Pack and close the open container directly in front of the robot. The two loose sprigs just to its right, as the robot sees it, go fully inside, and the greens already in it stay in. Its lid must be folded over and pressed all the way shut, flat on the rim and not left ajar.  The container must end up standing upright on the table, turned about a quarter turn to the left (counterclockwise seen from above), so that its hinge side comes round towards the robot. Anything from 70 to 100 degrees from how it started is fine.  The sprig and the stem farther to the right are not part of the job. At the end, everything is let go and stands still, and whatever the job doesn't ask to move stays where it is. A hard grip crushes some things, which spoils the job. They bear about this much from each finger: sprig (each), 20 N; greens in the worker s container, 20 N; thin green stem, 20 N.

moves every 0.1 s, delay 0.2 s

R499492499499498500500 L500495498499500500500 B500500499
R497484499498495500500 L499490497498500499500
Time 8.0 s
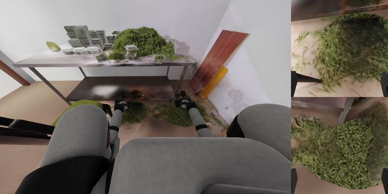C546 R588662381514567573598479501089e576609265 L444664381486566574598521500089e455610264

R496470498497491500500 L500481496496500499500
R496461498496489499500 L498477493494500499500
R496456498496488499500 L498474493495500499500
R496457498496488499500 L499474494495500498500
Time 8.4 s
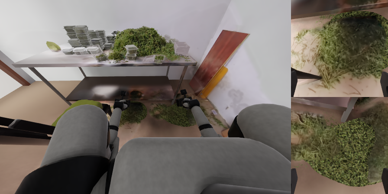C546 R588655380509570571597479508089e581607264 L444660379487570571598519499089e454610264

R496459497495488499500 L498474494495500498500
R496459497495488499500 L497472495495500499500
R495457497495488499500 L498471495495500499500
R495457497495488499500 L498472495495501499500
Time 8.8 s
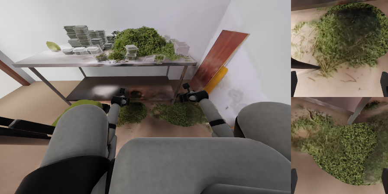C546 R587638379499574567595479525089e592600264 L446651375490576564599516496089e452609264

R496457497495488499500 L497472495495501499500
R497457496496488499500 L497472494495500499500
R497458495496488498500 L498471495495500499500
R497459495495489498500 L499472495495500498500
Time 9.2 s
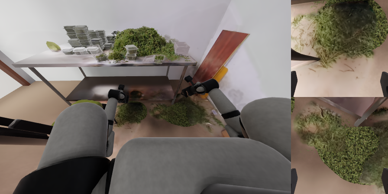C546 R586622377490578561589480541089e602589268 L446641372492581558599514494089e449606267

R497457496495489499500 L499471495495500498500
R496456496495488499500 L499471495495500499500
R497457495495488498500 L499471495496500499500
R497457495495489498500 L493470495495499501500
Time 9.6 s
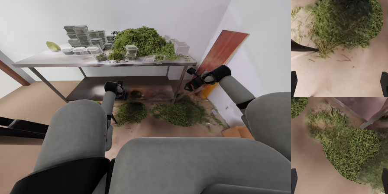C546 R585606376482582554581482555089e610574271 L447631370495586551599510492089e446603271

R498457496495489499500 L490475494496502500500
R499471497497493500500 L495482494495499500500
R500467498498494499500 L496479495496500500500
R498480497497495500500 L499483496496498500500
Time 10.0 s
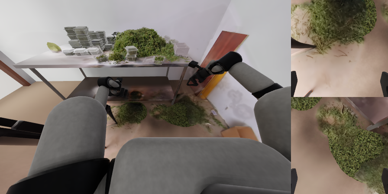C546 R581592378475586545571485568089e613558277 L445623371497588548599509490089e439595276

R499470497497493499500 L501479494494499500500
R500460497496491499500 L498477494496501498500
R500468497497493499500 L500480494495499500500
R502464500498494498500 L497480494495500500500
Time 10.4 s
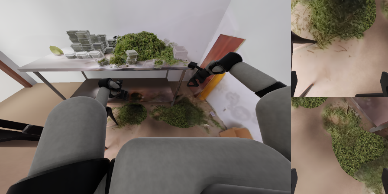C546 R588588374472588539565488575089e622548273 L453621367498590544599507490089e447589274

R500479497497496499500 L498484495495498500500
R499470497497493500500 L499479495496500499500
R500476499499495500500 L498483496496498501500
R501469497497494499500 L501479494495499500500
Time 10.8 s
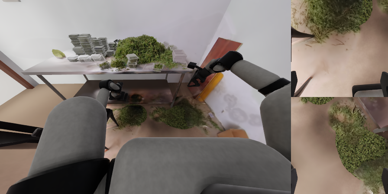C546 R582588375470589533559490580089e616545276 L447626367499592539599505489089e440589276

R499463495495491498500 L499476494495501498500
R499469497497493499500 L500479495496499500500
R500463500499493499500 L495477494495498502500
R500462496496491499500 L499475494495502498500
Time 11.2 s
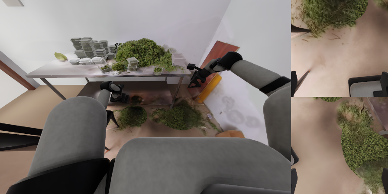C546 R583593371467591525551494586089e619546274 L451633362502594535599502489089e442592273

R500472496496493499500 L500480494495499499500
R500464499498493499500 L495476496496499500500
R499478498498495499500 L499482496496498501500
R498470497497493499500 L499479494495499501500
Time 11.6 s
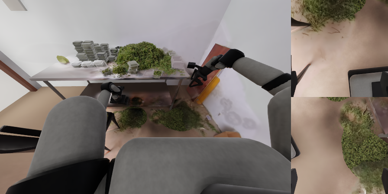C546 R580589373466592521543495590089e613542277 L446636364503596529599501487089e436590277

R497468496496492499500 L499477495495499500500
R497466497496493500500 L500476495495500499500
R498476500499496500500 L496482497
R498490499 L498490498
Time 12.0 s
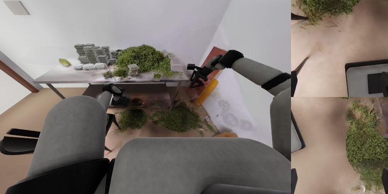C545 R580593373466593513534500594089e614544279 L447643362504597524599499488089e438593278

R498500498 L497497499
R498502498 L497499499
R498502498 L497499499
R498501498 L498500498
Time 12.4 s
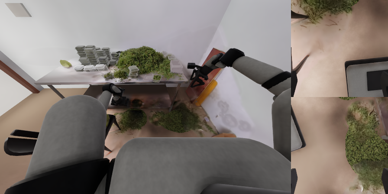C546 R584590369466593512533499594089e617541275 L451641359504597523599499488089e441590275

L498499498
hold
hold
hold
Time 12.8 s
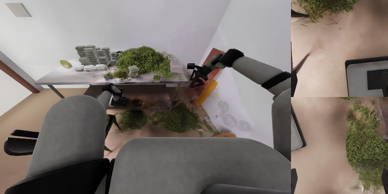C546 R584590369466593512533500595089e617542275 L451641359504597522599499488089e441590275

hold
B505502500
B510503500
B514504500
B517506501
B518507501
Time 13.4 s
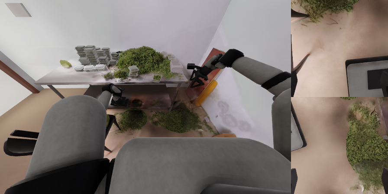C546 R584590369466593511532500595089e617542276 L451641359503597522599499488089e441590276

B518507501
B518507500
B518507500
B518507501
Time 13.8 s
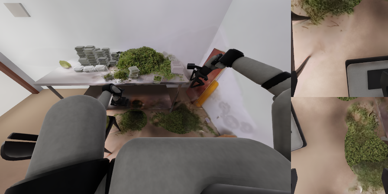C546 R585588372466593511532500595089e618540279 L451639362503597522599499488089e442588279

B518507501
B518506501
B518506501
B518506501
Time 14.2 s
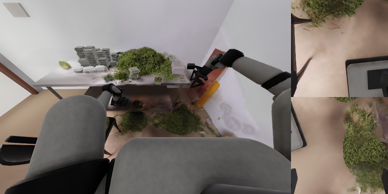C547 R583593370466593511532500595089e617545277 L450644359503598522599499488089e441593276

B518507501
B519507501
B519507501
B519507501
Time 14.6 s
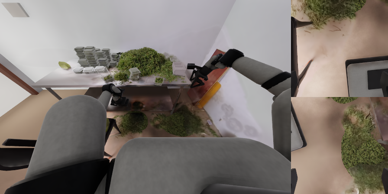C546 R583592369466593511532500595089e616543276 L449643359503598522599499488089e440591276

B518507501
B518507501
B518507501
B518507501
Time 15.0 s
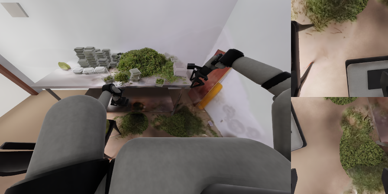C546 R580590372466593511532500595089e613541279 L447641361503598522599499488089e438590278

B518507501
B518506501
B518506501
B518506501
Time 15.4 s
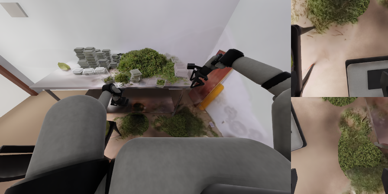C547 R583593369466593512532500595089e616544275 L449644359503598522599499487089e440592275

B518507501
B518507501
B519507501
B519507501
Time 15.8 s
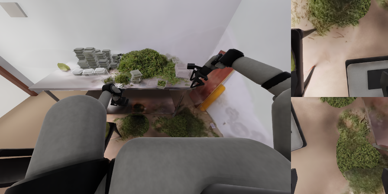C546 R583590368466593512533500594089e615541274 L449641360504598522599499486089e439589277

B519507501
B518507501
B518507501
B518507501
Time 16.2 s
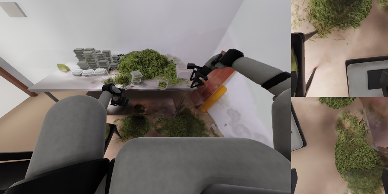C546 R583589371466593511532500595089e616541278 L450640361503598522599499488089e440589278

B518507501
B518507501
B518506501
B518506501
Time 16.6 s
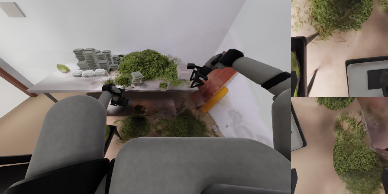C546 R583590373466593512533500594089e615541279 L450641364504598522599499487089e439589280

B518506501
B518507501
B518507501
B518507501
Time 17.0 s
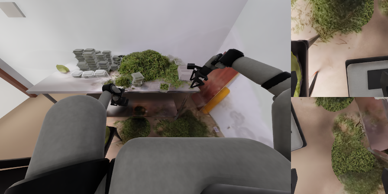C546 R581592370466593511532500595089e614543277 L448643361503598522599499488089e438591277

B519507501
B519507501
B519507501
B518507501
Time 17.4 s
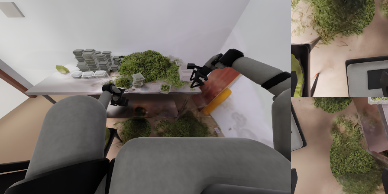C546 R582590377466593511532500595089e615542284 L449641367503598522599499488089e440590283

B518507501
B518506501
B518506501
B518506501
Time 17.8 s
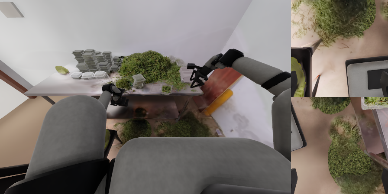C546 R582589371466593511532500595089e615541277 L449640360503598522599499488089e439589277

B518507501
B518507501
B518507501
B518507501
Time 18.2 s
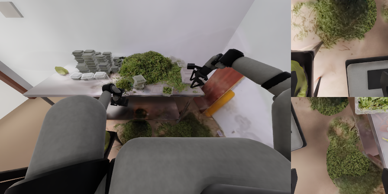C546 R582591369466593512532500595089e615542276 L448642360503598522599499487089e439590276

B518507501
B519507501
B519507501
B519507501
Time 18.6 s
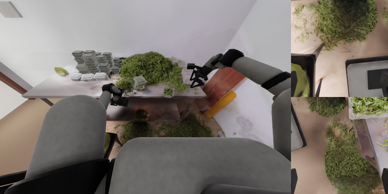C546 R581591369466593511532500595089e614542276 L448642359503598522599499488089e438590276

B518507501
B518507501
B518506501
B518506501
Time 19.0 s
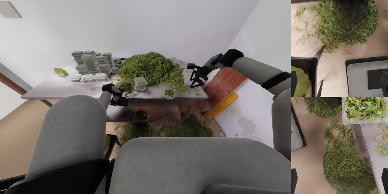C546 R580590375466593511530500595089e615541282 L447641362503598522599499490089e439589278

B518506501
B518507501
B518507501
B518507501
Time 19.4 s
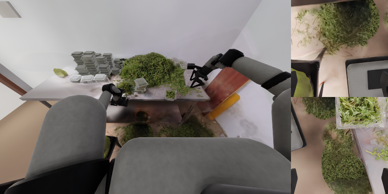C547 R581592369466593511532500595089e614543275 L448643358503598522599499488089e438591275

B518507501
B519507501
B519507501
B519507501
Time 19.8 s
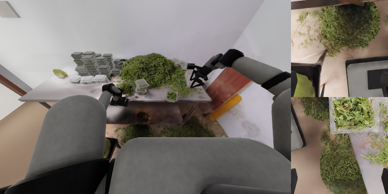C546 R582590371466593511532500595089e615541278 L449641361503598522599499488089e439589277

B518507501
B518506501
B518506501
B518506501
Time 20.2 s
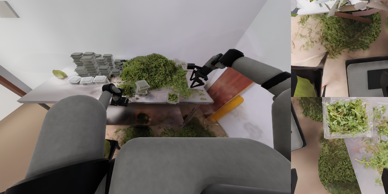C546 R580589372466593511532500595089e613540279 L447640362503598522599499488089e437588279

B518507501
B518507501
B518507501
B518507501
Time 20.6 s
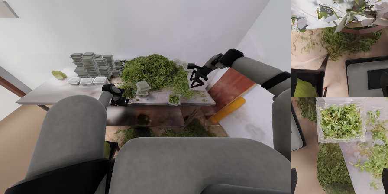C545 R582590370466593512533500594089e615541277 L449641361504598522599499487089e439589278

B518507501
B519507501
B519507501
B519507501
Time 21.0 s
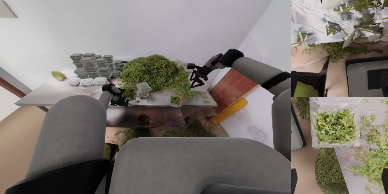C546 R581591370466593511532500595089e614543277 L448642360503598522599499488089e438591276

B518507501
B518506501
B518506501
B518506501
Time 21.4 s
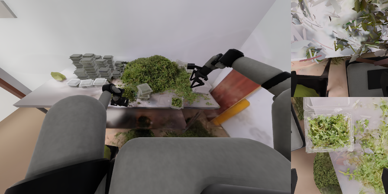C546 R582589371466593511532500595089e616540278 L449640361503598522599499488089e440588277

B514505500
B509504500
B504503500
hold
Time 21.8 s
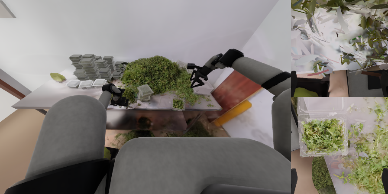C546 R587589371466593512533500594089e619540277 L454640362504598522599499487089e444588279

hold
hold
R495512494499499497460
R491525487498499494460
R491525487498500495461
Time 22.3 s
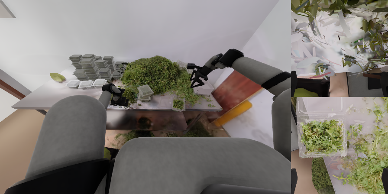C546 R587589371467594512533500595082e619540277 L454640362504598522599499487089e444588279

R493525488498501495481
R492525490500501493500
R488529486499499493500
R488531484498499493500
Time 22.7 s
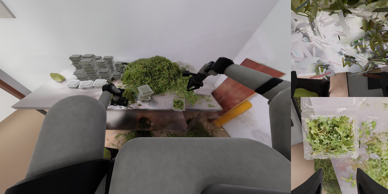C546 R583600365474596508532501595035e619543277 L454640362504598522599499487089e444588279

R488530486499500493500
R486528487499500494500
R487529486499500494500
R487529486499499493500
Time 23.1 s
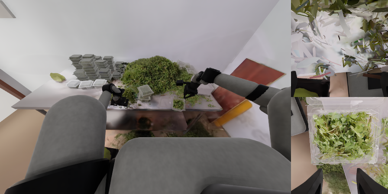C546 R579612359483598504531501595035e618546277 L454640362504598522599499487089e444588279

R487527487499499494500
R491515494500500496500
R495511497501500497500
R496511497501500496500
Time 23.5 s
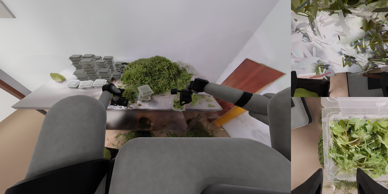C546 R574624352491600500529502596035e616551279 L454640362504598522599499487089e444588279

R494513494500500496500
R495511495
R498507499501501498500
R500507499500501497500
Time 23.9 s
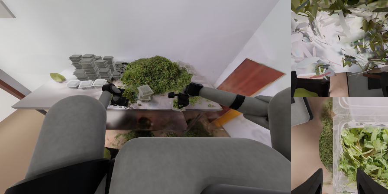C546 R571629350495600500528502596035e614553280 L454640362504598522599499487089e444588279

R498507499
R498505499
R499504500501501498500
R499505499
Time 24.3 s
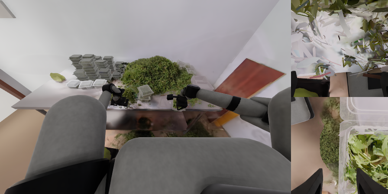C546 R570632348497600499528502596035e613555281 L454640362504598522599499487089e444588279

R498503499
hold
R501499502
R502499502
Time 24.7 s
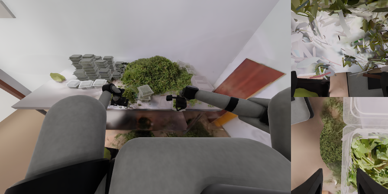C546 R569634348499600499529502596035e612556281 L454640362504598522599499487089e444588279

R502499503
R501499502
hold
hold
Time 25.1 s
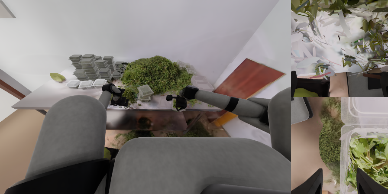C546 R570634348499600499529501596035e612556281 L454640362504598522599499487089e444588279

R503506502500500499495
R505511503500500499495
R503511501500499500494
R498507499500499501494
R497503500500499500494
R499500501500500500494
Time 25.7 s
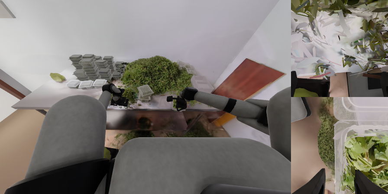C546 R571637349500600500530500595028e612557281 L454640362504598522599499487089e444588279

R499500500500500501494
R499499499500499501494
R499499499499499500494
R499499499499499500494
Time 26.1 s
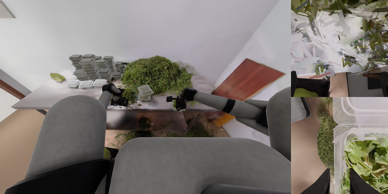C546 R571638349501600500530500595019e611558281 L454640362504598522599499487089e444588279

R499499499500496501494
R499500499499492501495
R500500499499487500495
R499499498499483499495
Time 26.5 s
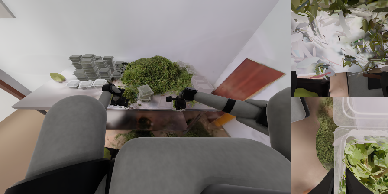C546 R570638349499600501526499597011e612557281 L454640362504598522599499487089e444588279

R501499499499482499495
R501499501499482499507
R501499502499482499500
R499500502499482499500
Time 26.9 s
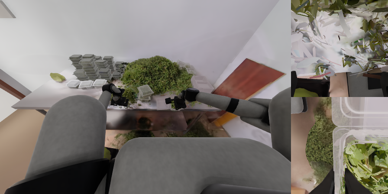C546 R568638350499600500502500600010e613555281 L454640362504598522599499487089e444588279

R499500503499482499500
R499499504500482499500
R498500504500482499500
R497500504499482499500
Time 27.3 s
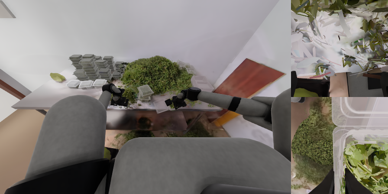C546 R567638352499600501476499597010e613553281 L454640362504598522599499487089e444588279

R497500505499482499500
R495500506499482499500
R493500507499482499500
R493500508499482499500
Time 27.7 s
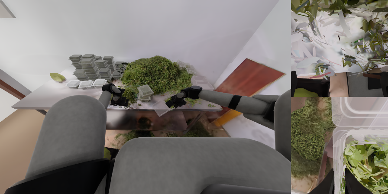C546 R567638354500600501453499588010e612552282 L454640362504598522599499487089e444588279

R492500508499482499500
R492500508499482499500
R492499509499482500500
R492499510500482500500
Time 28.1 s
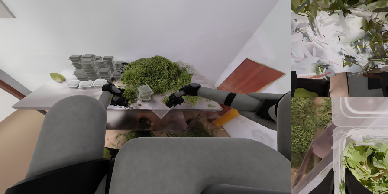C546 R564638358500600500432500573011e609553286 L454640362504598522599499487089e444588279

R492500510500482499500
R491500510500482499500
R493500507500489500500
R493500505500491500500
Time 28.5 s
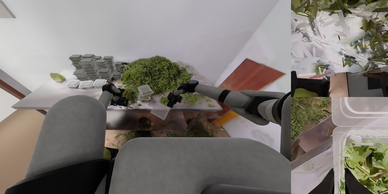C546 R562637361500600500416500554011e605554290 L454640362504598522599499487089e444588279

R495500506500490500500
R494500506500490500500
R495500505500492500500
R495500505500492500500
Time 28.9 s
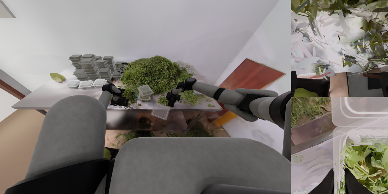C546 R560637363500600500409500542011e601555293 L454640362504598522599499487089e444588279

R495500506500491500500
R495500504500493500500
R497500502500497500500
R498500501
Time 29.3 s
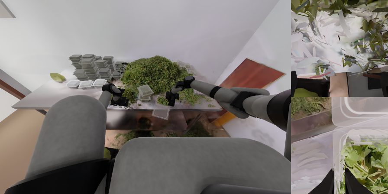C546 R558637366500600500405500531011e598555296 L454640362504598522599499487089e444588279

hold
hold
hold
R500497500500499500534
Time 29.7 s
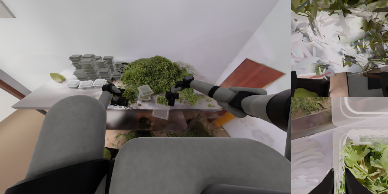C546 R558637366500600500404500529011e597556297 L454640362504598522599499487089e444588279

R500493500500500500534
R502482502500500500522
R504472504
R507478505501518499500
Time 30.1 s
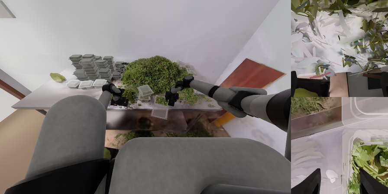C546 R557637366499600499404500529041e597555297 L454640362504598522599499487089e444588279

R506490502501536498500
R505500495498543499500
R505504492497543500500
R505502495498544499500
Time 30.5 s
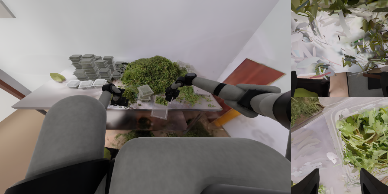C546 R557629369499600502414498551043e601552295 L454640362504598522599499487089e444588279

R502500495498543499500
R499500494498543500500
R498501494498543501500
R499501498499531503500
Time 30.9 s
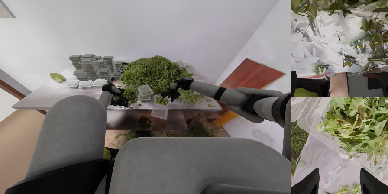C546 R560630369501600502469499595043e603554292 L454640362504598522599499487089e444588279

R502501503500520505500
R509499508501518505500
R511499509502518505500
R510501507501518505500
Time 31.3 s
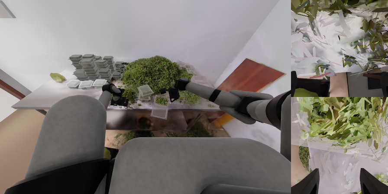C546 R561630370498600502510498599043e601558292 L454640362504598522599499487089e444588279

R509503506501518505500
R509502507501518505500
R509501507501518505500
R509502507501518505500
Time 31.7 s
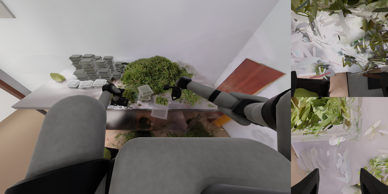C546 R567630374493600507535496594043e600561292 L454640362504598522599499487089e444588279

R509502507501518505500
R508502507501517505500
R509502507501517505500
R507502506501518506500
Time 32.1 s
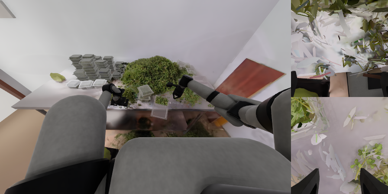C546 R571630378490599512557496582043e598566292 L454640362504598522599499487089e444588279

R506503505501518506500
R505508505501517505500
R506511505501517505500
R502509502500511503500
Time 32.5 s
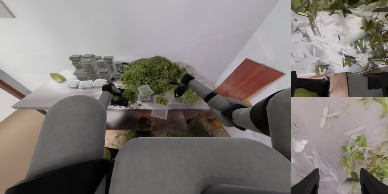C546 R576631381488598518576497565043e595570292 L454640362504598522599499487089e444588279

R499510500500506502500
R499509501500505502500
R501510501500506502500
R502509500500505501500
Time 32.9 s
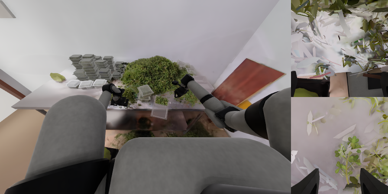C546 R578634383487597522585499553043e591575293 L454640362504598522599499487089e444588279

R500507501501504501500
R502506501501504501500
R502507501501505501500
R501506500500504501500
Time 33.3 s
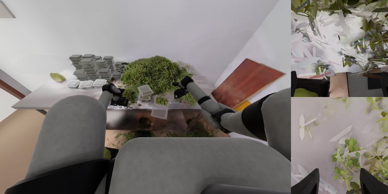C546 R578638384487596524588500548043e589578292 L454640362504598522599499487089e444588279

R499503499e500498501
hold
R500498500
R502497501
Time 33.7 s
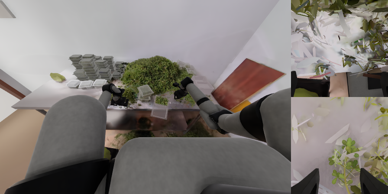C546 R578640384487596524590501544043e587579292 L454640362504598522599499487089e444588279

R502498500
R501498500
hold
hold
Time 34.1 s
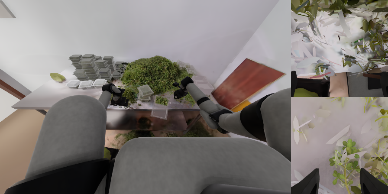C546 R579640384487596524590501544043e587579292 L454640362504598522599499487089e444588279

hold
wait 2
R501504502
R502508504
R503509504
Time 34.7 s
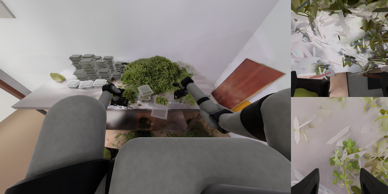C546 R579640384487596524590501544043e587579293 L454640362504598522599499487089e444588279

R501506505
R501501505
R500502505
R499504505
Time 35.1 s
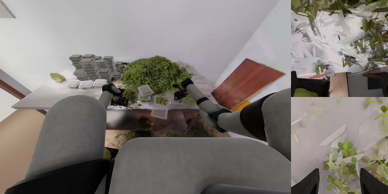C546 R580644384487596523590502544043e586579293 L454640362504598522599499487089e444588279

R499506504
R500504503
R500502502
hold
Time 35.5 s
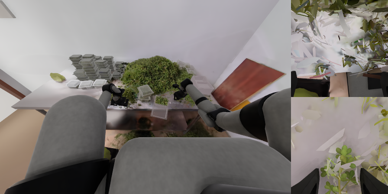C546 R580645385487596524590502544043e585579294 L454640362504598522599499487089e444588279

hold
hold
hold
hold
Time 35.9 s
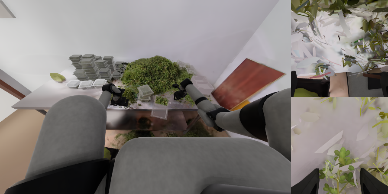C546 R580645386487596524590501544042e585578294 L454640362504598522599499487089e444588279

hold
R500500499500500500495
R500500499500500500495
R500501499500500500494
R499501499500500500494
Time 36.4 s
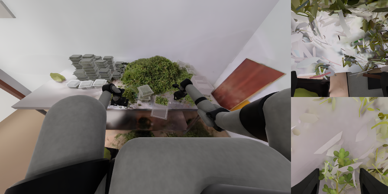C546 R580645386488596525590500544040e584579294 L454640362504598522599499487089e444588279

R499500499500500500494
R499500499500500500494
R499500499500500500494
R500500499500500500494
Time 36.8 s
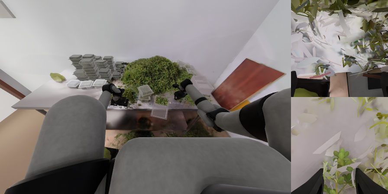C546 R580645386488596525590500544032e584579294 L454640362504598522599499487089e444588279

R499487499500498500494
R498475498499496500494
R491460498500493500494
R489449499502492500494
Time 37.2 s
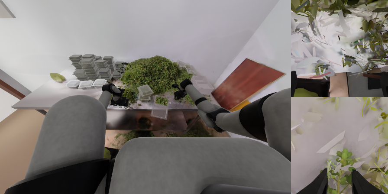C546 R579645386488596525590500545024e585579294 L454640362504598522599499487089e444588279

R478463495502491500494
R473483490501492500495
R467497485499492500495
R467499484499492501507
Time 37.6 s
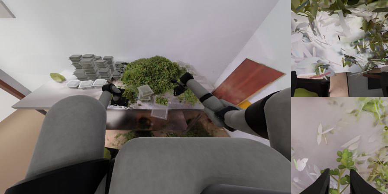C546 R572630384485596524583499555021e591575293 L454640362504598522599499487089e444588279

R467495487500492501500
R468495487500493500500
R467497486500493500500
R466496487500492500500
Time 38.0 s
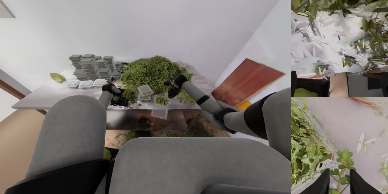C546 R558631377482596521576500564021e590576292 L454640362504598522599499487089e444588279

R468495489501493500500e496496504
R481493495501496500500
R486492499502496500500
R486495499502496500500
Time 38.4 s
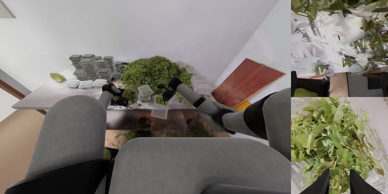C546 R546633371480596517570501572021e589577292 L454640362504598522599499487089e444588279

R483497496501495500500
R487496498501497500500
R492498501502498500500
R495500502502498500500
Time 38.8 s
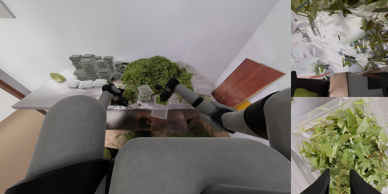C546 R541633369479596516566502575021e588577292 L454640362504598522599499487089e444588279

R496503501
R496503501501498499500
R496503502
R496502502
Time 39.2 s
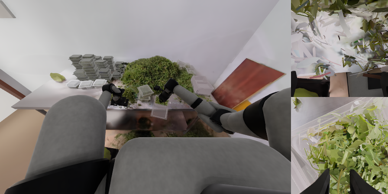C546 R538634368478596516565501576021e587578292 L454640362504598522599499487089e444588279

R497501503502498500500
R498499503e502495502
R501498503
R500496503
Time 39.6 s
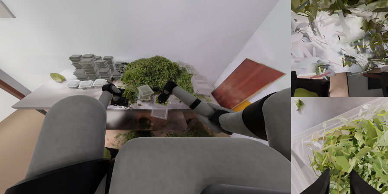C546 R537636368478596516563501577020e586579292 L454640362504598522599499487089e444588279

R502495503
R502496503
R502496503
R500496503
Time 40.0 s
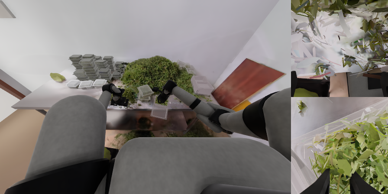C546 R536637368478596517563501578020e586578292 L454640362504598522599499487089e444588279

R500497502
hold
hold
hold
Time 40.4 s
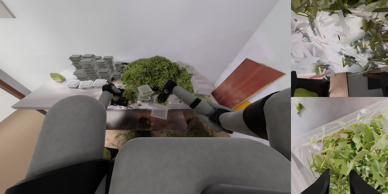C546 R536636369478596517563500578020e587577292 L454640362504598522599499487089e444588279

R501498500500500500524
R500497500500500500524
R506487500500503500515
R512478499500506500500
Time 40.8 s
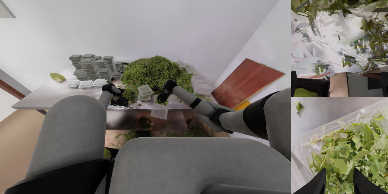C546 R536636369478596517563500578035e587577292 L454640362504598522599499487089e444588279

R525482500501511501500
R535492501502516501500
R530504496499513500500
R527508492498512500500
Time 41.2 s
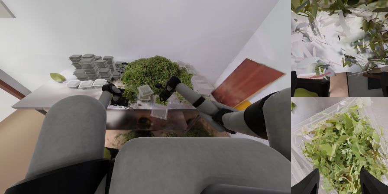C546 R543629370479595522570499571042e589577291 L454640362504598522599499487089e444588279

R531502497500515501500
R527499499501513501500
R528501496500512501500
R532501495500515501500
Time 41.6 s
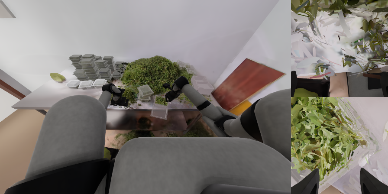C546 R555630369483595526583499556042e592582286 L454640362504598522599499487089e444588279

R531501497500513500500
R529502496500512500500
R532504495499515500500
R528503496499513500500
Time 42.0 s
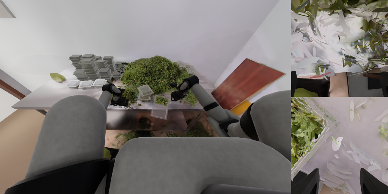C546 R567629369487594530591500541042e595583283 L454640362504598522599499487089e444588279

R527503496500512501500
R530503496500514501500
R526503496500512500500
R522503496500512501500
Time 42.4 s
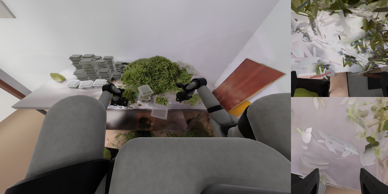C546 R579630368493594533597499522042e595586279 L454640362504598522599499487089e444588279

R527502496500515501500
R525502496500512501500
R523502496500511501500
R529501498500515501500
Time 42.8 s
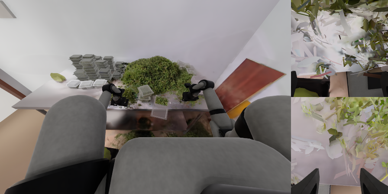C546 R591631367500594535600499503042e593590277 L454640362504598522599499487089e444588279

R526502497500513500500 Le498495499
R519503496500512500500
R520503497501514501500
R518502498500512501500
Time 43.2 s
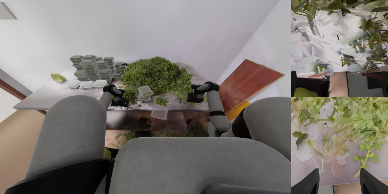C546 R597632366505593535599499488042e586591276 L450641360503598522599499488089e440587277

R508510498499508501500
R505513498499506500500
R507512499500506500500
R507510498500506500500
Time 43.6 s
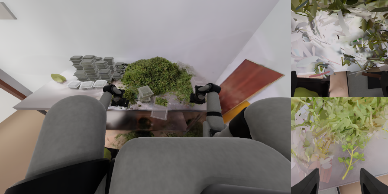C546 R603635366510593535596500473042e580594278 L450641360503598522599499488089e440587277

R505510498500505500500
R504509498500504500500
R504508498500503500500e486502502
R505508498500504500500e484502503
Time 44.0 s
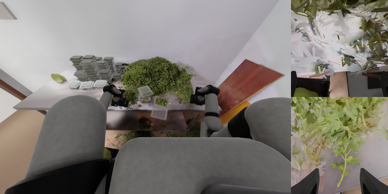C546 R606638366513593535594500467042e577595278 L450641361503598522599499488089e440587277

R499507499500503502500
R498504500
R501502498
hold
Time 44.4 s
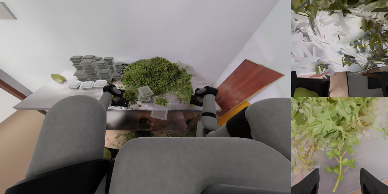C546 R607641366514593534593499463042e574595279 L450641361503598522599500488089e440587277

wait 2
R501505502
R501508505
R501509505
R501506505
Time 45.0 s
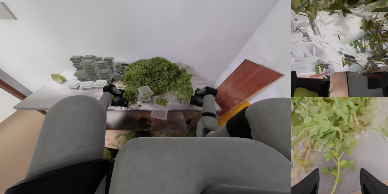C546 R608642366515593534592499462042e573595279 L450641361503598522599500488089e440587277

R500503505e493498504
R500503504e492499504
R497504504
R497506504
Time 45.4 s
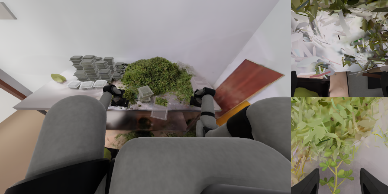C546 R609645367515593534592499462042e573595281 L450641361503598522599500488089e440587277

R500505502
R499502502
R500500500 B500500500
R500500500
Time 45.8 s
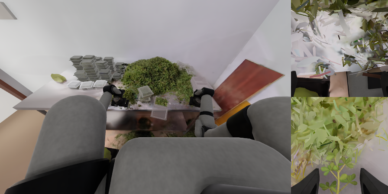C546 R609647368515593534592499462042e572594281 L449641361503598522599500488089e440587277

hold
R498501500
hold
R499500499500500500495
R499500499500500500495
R499500499500500500494
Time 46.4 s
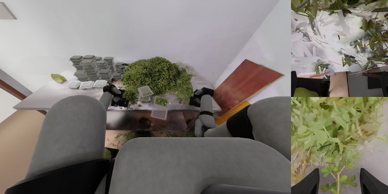C546 R609647368515593534592499462042e572594282 L449641360503598522599500488089e440587277

R500500499500500500494
R500500499500500500495
R500500499500500500494
R500500499500500500494
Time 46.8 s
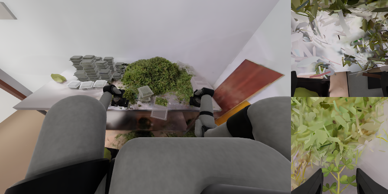C546 R609647368515593534592499462034e572594281 L449641360503598522599500488089e440587277

R500500500500500500494e494499502
R498488500499494500494e507498498
R496475500499487500494
R493462502501482500494
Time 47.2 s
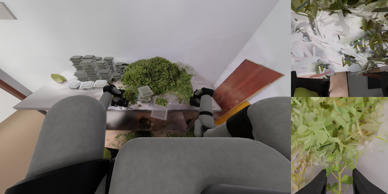C546 R608647368514593534593499463025e573594281 L449641360503598522599500488089e440587277

R493458502501481499494
R479473503500480499494
R471486504500480499495
R466495503500482500507
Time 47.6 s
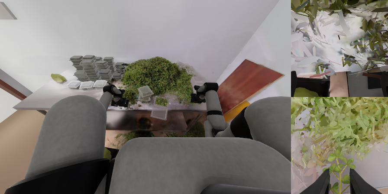C546 R603634369505593537599500487021e583592278 L449641360503598522599500488089e440587277

R465496504500484500500
R471494505501488500500
R468493507501487501500
R466494507501486501500
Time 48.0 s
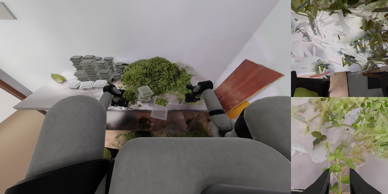C546 R591634369498593536600499508021e589589276 L449641360503598522599500488089e440587277

R467494507501486500500
R469494506501487500500e510484508
R467494507502486500500e511481510
R474494507502488499500
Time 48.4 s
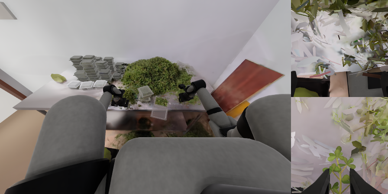C546 R578634371491593535596500526021e591586278 L449641360503598522599500488089e440587277

R474495506501488499500
R469495507501486500500
R469494507501486500500
R473493508501487499500
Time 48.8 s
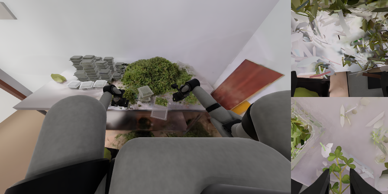C546 R562633372482593532589501546021e594580282 L449641361503598522599500488089e440587277

R471494508501487499500
R470494507501487499500
R474495507502488500500e496480515
R478495508502488500500
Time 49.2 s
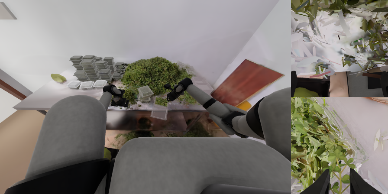C546 R550634373477593528578501562021e593574288 L449641361503598522599500488089e440587277

R484496506501490500500
R491499506501493500500
R492502504501494500500
R494504502500495499500
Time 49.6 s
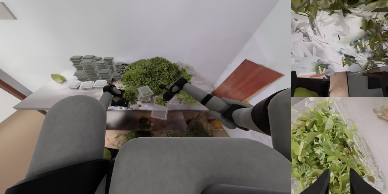C546 R542634374473593525569500573021e592568292 L449641361503598522599500488089e440587277

R494503503500495500500
R494501504501496500500
R495502503501496500500
R494503502501495500500
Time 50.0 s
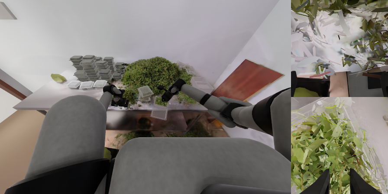C546 R540637374471593523565501576021e590567293 L449641361503598522599500488089e440587277

R496500503500497500500
R498497503
R498496503
R499497502
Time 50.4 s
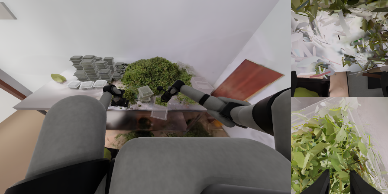C546 R539639375470593523562501578021e590567294 L449641361503598522599500488089e440587277

R499497502
R499497501
R500498501
hold
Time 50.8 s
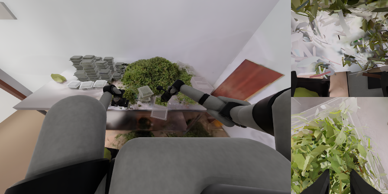C546 R538638375470593523562501579021e589567294 L449641361503598522599500488089e440587277

hold
hold
hold
R500498500500500500514
R500496500500500500510
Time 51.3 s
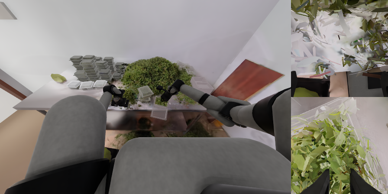C546 R538638375470593523561500579021e589567294 L449641361503598522599500488089e440587277

R499482496503498498506
R499470492506497495500
R497476486510495492500
R500493481512495490500
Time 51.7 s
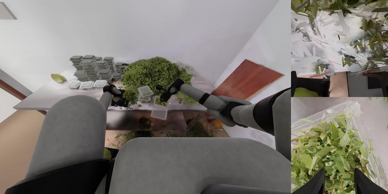C546 R537634374471593524559498580031e591566293 L449641361503598522599500488089e440587277

R497507469512494489500
R497510465512494488500
R495506466513494489500
R496503468513494489500
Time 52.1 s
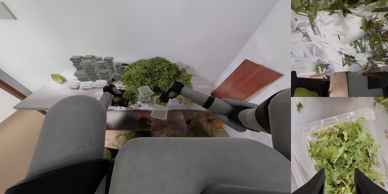C546 R533629366480590538550476583031e595567289 L449641361503598522599500488089e440587277

R496503467513494489500
R495503467513495489500
R494503467513495489500
R493503467513494489500
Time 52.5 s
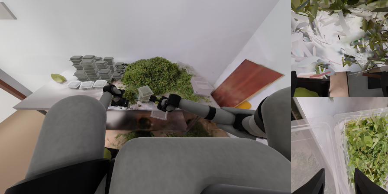C546 R530631353489584553537453580031e598570283 L449641361503598522599500488089e440587277

R493502468513493489500
R492500469514494490500e495517484
R495499482508497494500e497515485
R493501480506497496500
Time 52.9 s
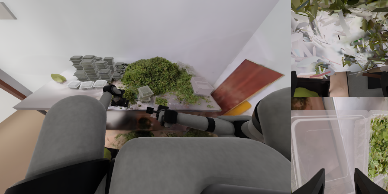C546 R528632340497573568520434572031e597574279 L449641361503598522599500488089e440587277

R494499481508496494500
R493502477508496494500
R497501488504498497500
R499498493504499497500
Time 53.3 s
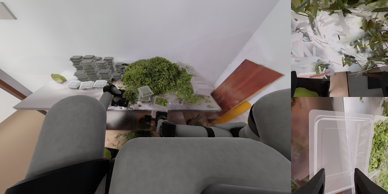C546 R525632332498566575510425566031e595579275 L449641361503598522599500488089e440587277

R499497492505498496500e497509489
R497499490505498496500e497511487
R498504487502499498500
R498503489502499498500
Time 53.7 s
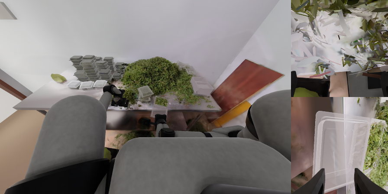C546 R524632329499560580504420560031e594581273 L449641361503598522599500488089e440587277

R499500492503499497500
R499499492503499497500
R498498493504499498500e498506491
R500499497e499505491
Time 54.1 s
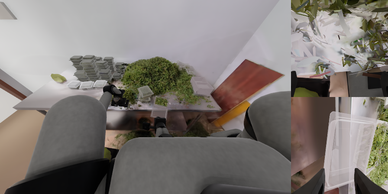C546 R523633325499559581501419559031e593584271 L449641361503598522599500488089e440587277

R500504495
R502503496
R501502497
R501502497
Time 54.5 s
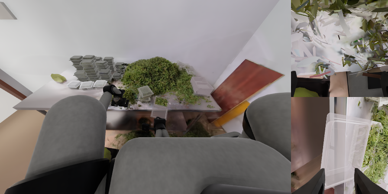C546 R522632325499555584499416555031e592585269 L449641360503598522599500488089e440587277

R501502497
R501502497
hold
hold
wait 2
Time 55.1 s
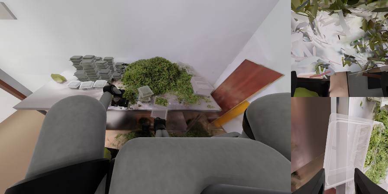C546 R522633324499555583499417555031e592585269 L449641360503598522599500488089e440587277

R499513500503500500469
R498528500506501500469
R498537499508501500483
R495534497508500501500
R495528498508500501500e484523463
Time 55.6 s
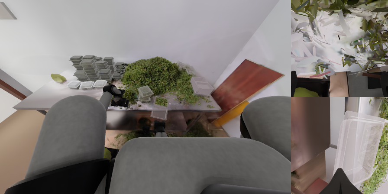C546 R523641324501552585499415552000e590590263 L449641360503598522599500488089e440587277

R496529502508501501500e481523463
R496535501507501501500
R496529500506500501500
R500511516504500501500
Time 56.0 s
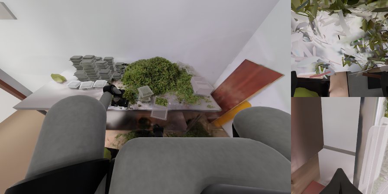C546 R523654325502542591500409542000e584598251 L449641360503598522599500488089e440587277

R503500530
R506496533e495503501
R509497535e494504499
R506500529
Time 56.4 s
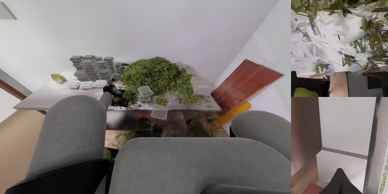C546 R523660328502539592501408539000e579602248 L449641360503598522599500488089e440587277

R502499525
R502481514
R498467500e511496492
R495457494e515494490
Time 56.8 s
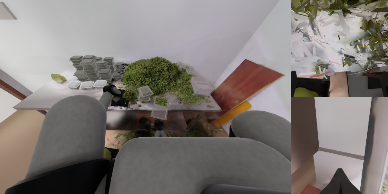C546 R527659341503539592501408539000e578602249 L449641360503598522599500488089e440587277

R501461493
R504460500
R506455512
R509456521501500499500
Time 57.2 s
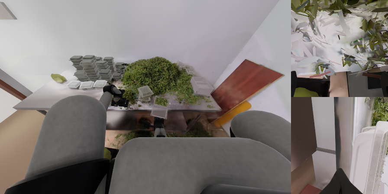C546 R525645339502540592502408540000e583600248 L449641360503598522599500488089e440587277

R509458525499500499500
R509462526492499499500
R509462527487499499500
R511465533485500499500
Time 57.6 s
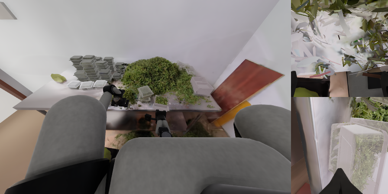C546 R527630345501545590502410544000e590594257 L449641360503598522599500488089e440587277

R511470536484500499500
R512481537482500499500
R513485539483500499500
R506490525491499500500
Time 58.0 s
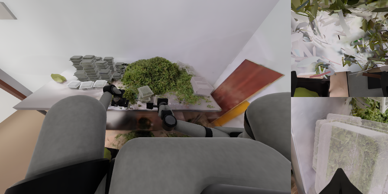C546 R530621356501566575502425566000e595582273 L449641360503598522599500488089e440587277

R503498517490499500500
R501508514482498500500
R507504527482500500500
R506502532485500500500
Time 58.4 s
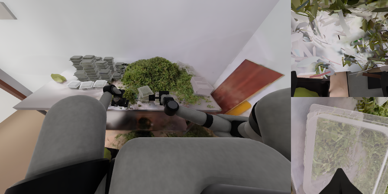C546 R534620363501578563502437578000e596576280 L449641361503598522599500488089e440587277

R501510524486499500500
R500511519488499500500
R499508516491499501500
R499502514495499501500
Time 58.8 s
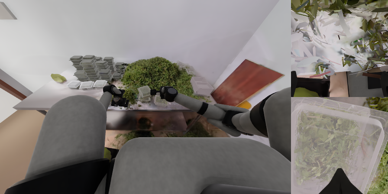C546 R537625374502592540502460592000e591572289 L449641361503598522599500488089e440587277

R498503508
R498505505
R499506504
R500507504
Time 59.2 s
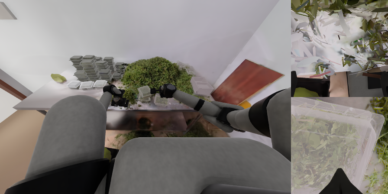C546 R537628378501594534502466594000e588572291 L449641361503598522599500488089e440587277

R499506503
R499506502
R499505503
R499503503
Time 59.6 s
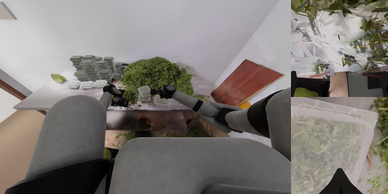C546 R538631378501594533502467594000e587573291 L449641361503598522599500488089e440587277

R499502502
hold
hold
hold
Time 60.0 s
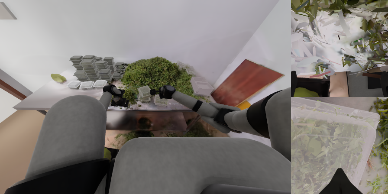C546 R537632379501594534502466594000e586574291 L449641361503598522599500488089e440587277

hold
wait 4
R500484496502500500540
R499468493505500500540
R496465482508500500540
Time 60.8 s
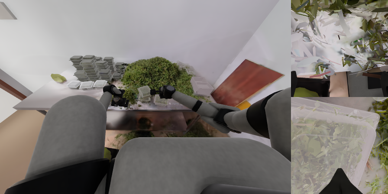C546 R537632379500594534502466594004e587574291 L449641361503598522599500488089e440587277

R498470479510501499540
R498479476508500499540
R500488486505500499534
R501487492505501499517
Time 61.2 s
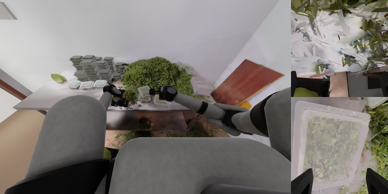C546 R534622371500591543501458591064e592572288 L449641361503598522599500488089e440587277

R500486491505501500506
R497486488505500500500
R499486492505501500500
R500489493504501500500
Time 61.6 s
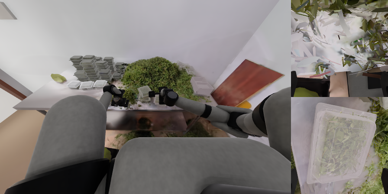C546 R533620365500589547501453589088e594571286 L449641361503598522599500488089e440587277

R500487497504500500500
R500489497504500500500
R500489496504501500500
R499488496504501500500
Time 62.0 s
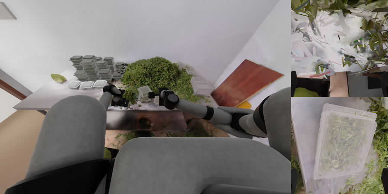C546 R533618362500587549501451587088e596570285 L449641361503598522599500488089e440587277

R499490498
R501489502
R502490503
R501491503
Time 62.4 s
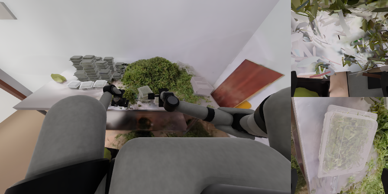C546 R532617359501586551501449586088e596570285 L449641361503598522599500488089e440587277

R501492503
R501492503
R501493502
R500496501
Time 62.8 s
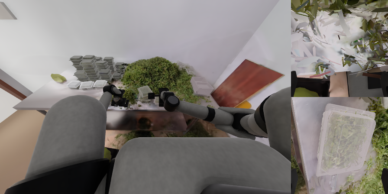C546 R532616360501586552501448586088e596570285 L449641361503598522599500488089e440587277

R500498501
hold
hold
hold
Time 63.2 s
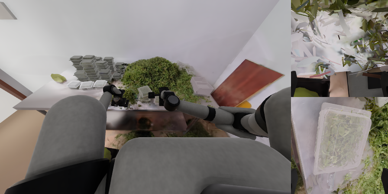C546 R533615360501585553502447585088e597569285 L449641361503598522599500488089e440587277

hold
hold
hold
hold
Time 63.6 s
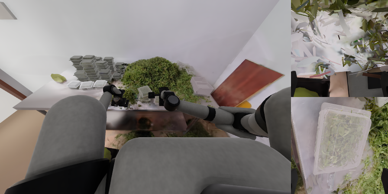C546 R533615360501585553502447585088e597569285 L449641361503598522599500488089e440587277

hold
hold
hold
hold
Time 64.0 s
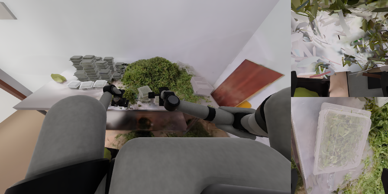C546 R533615360501585553502447585088e597569285 L449641361503598522599500488089e440587277

hold
hold
hold
hold
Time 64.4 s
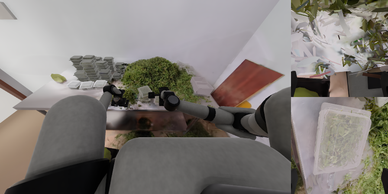C546 R533615360501585553502447585088e597569285 L449641361503598522599500488089e440587277

done
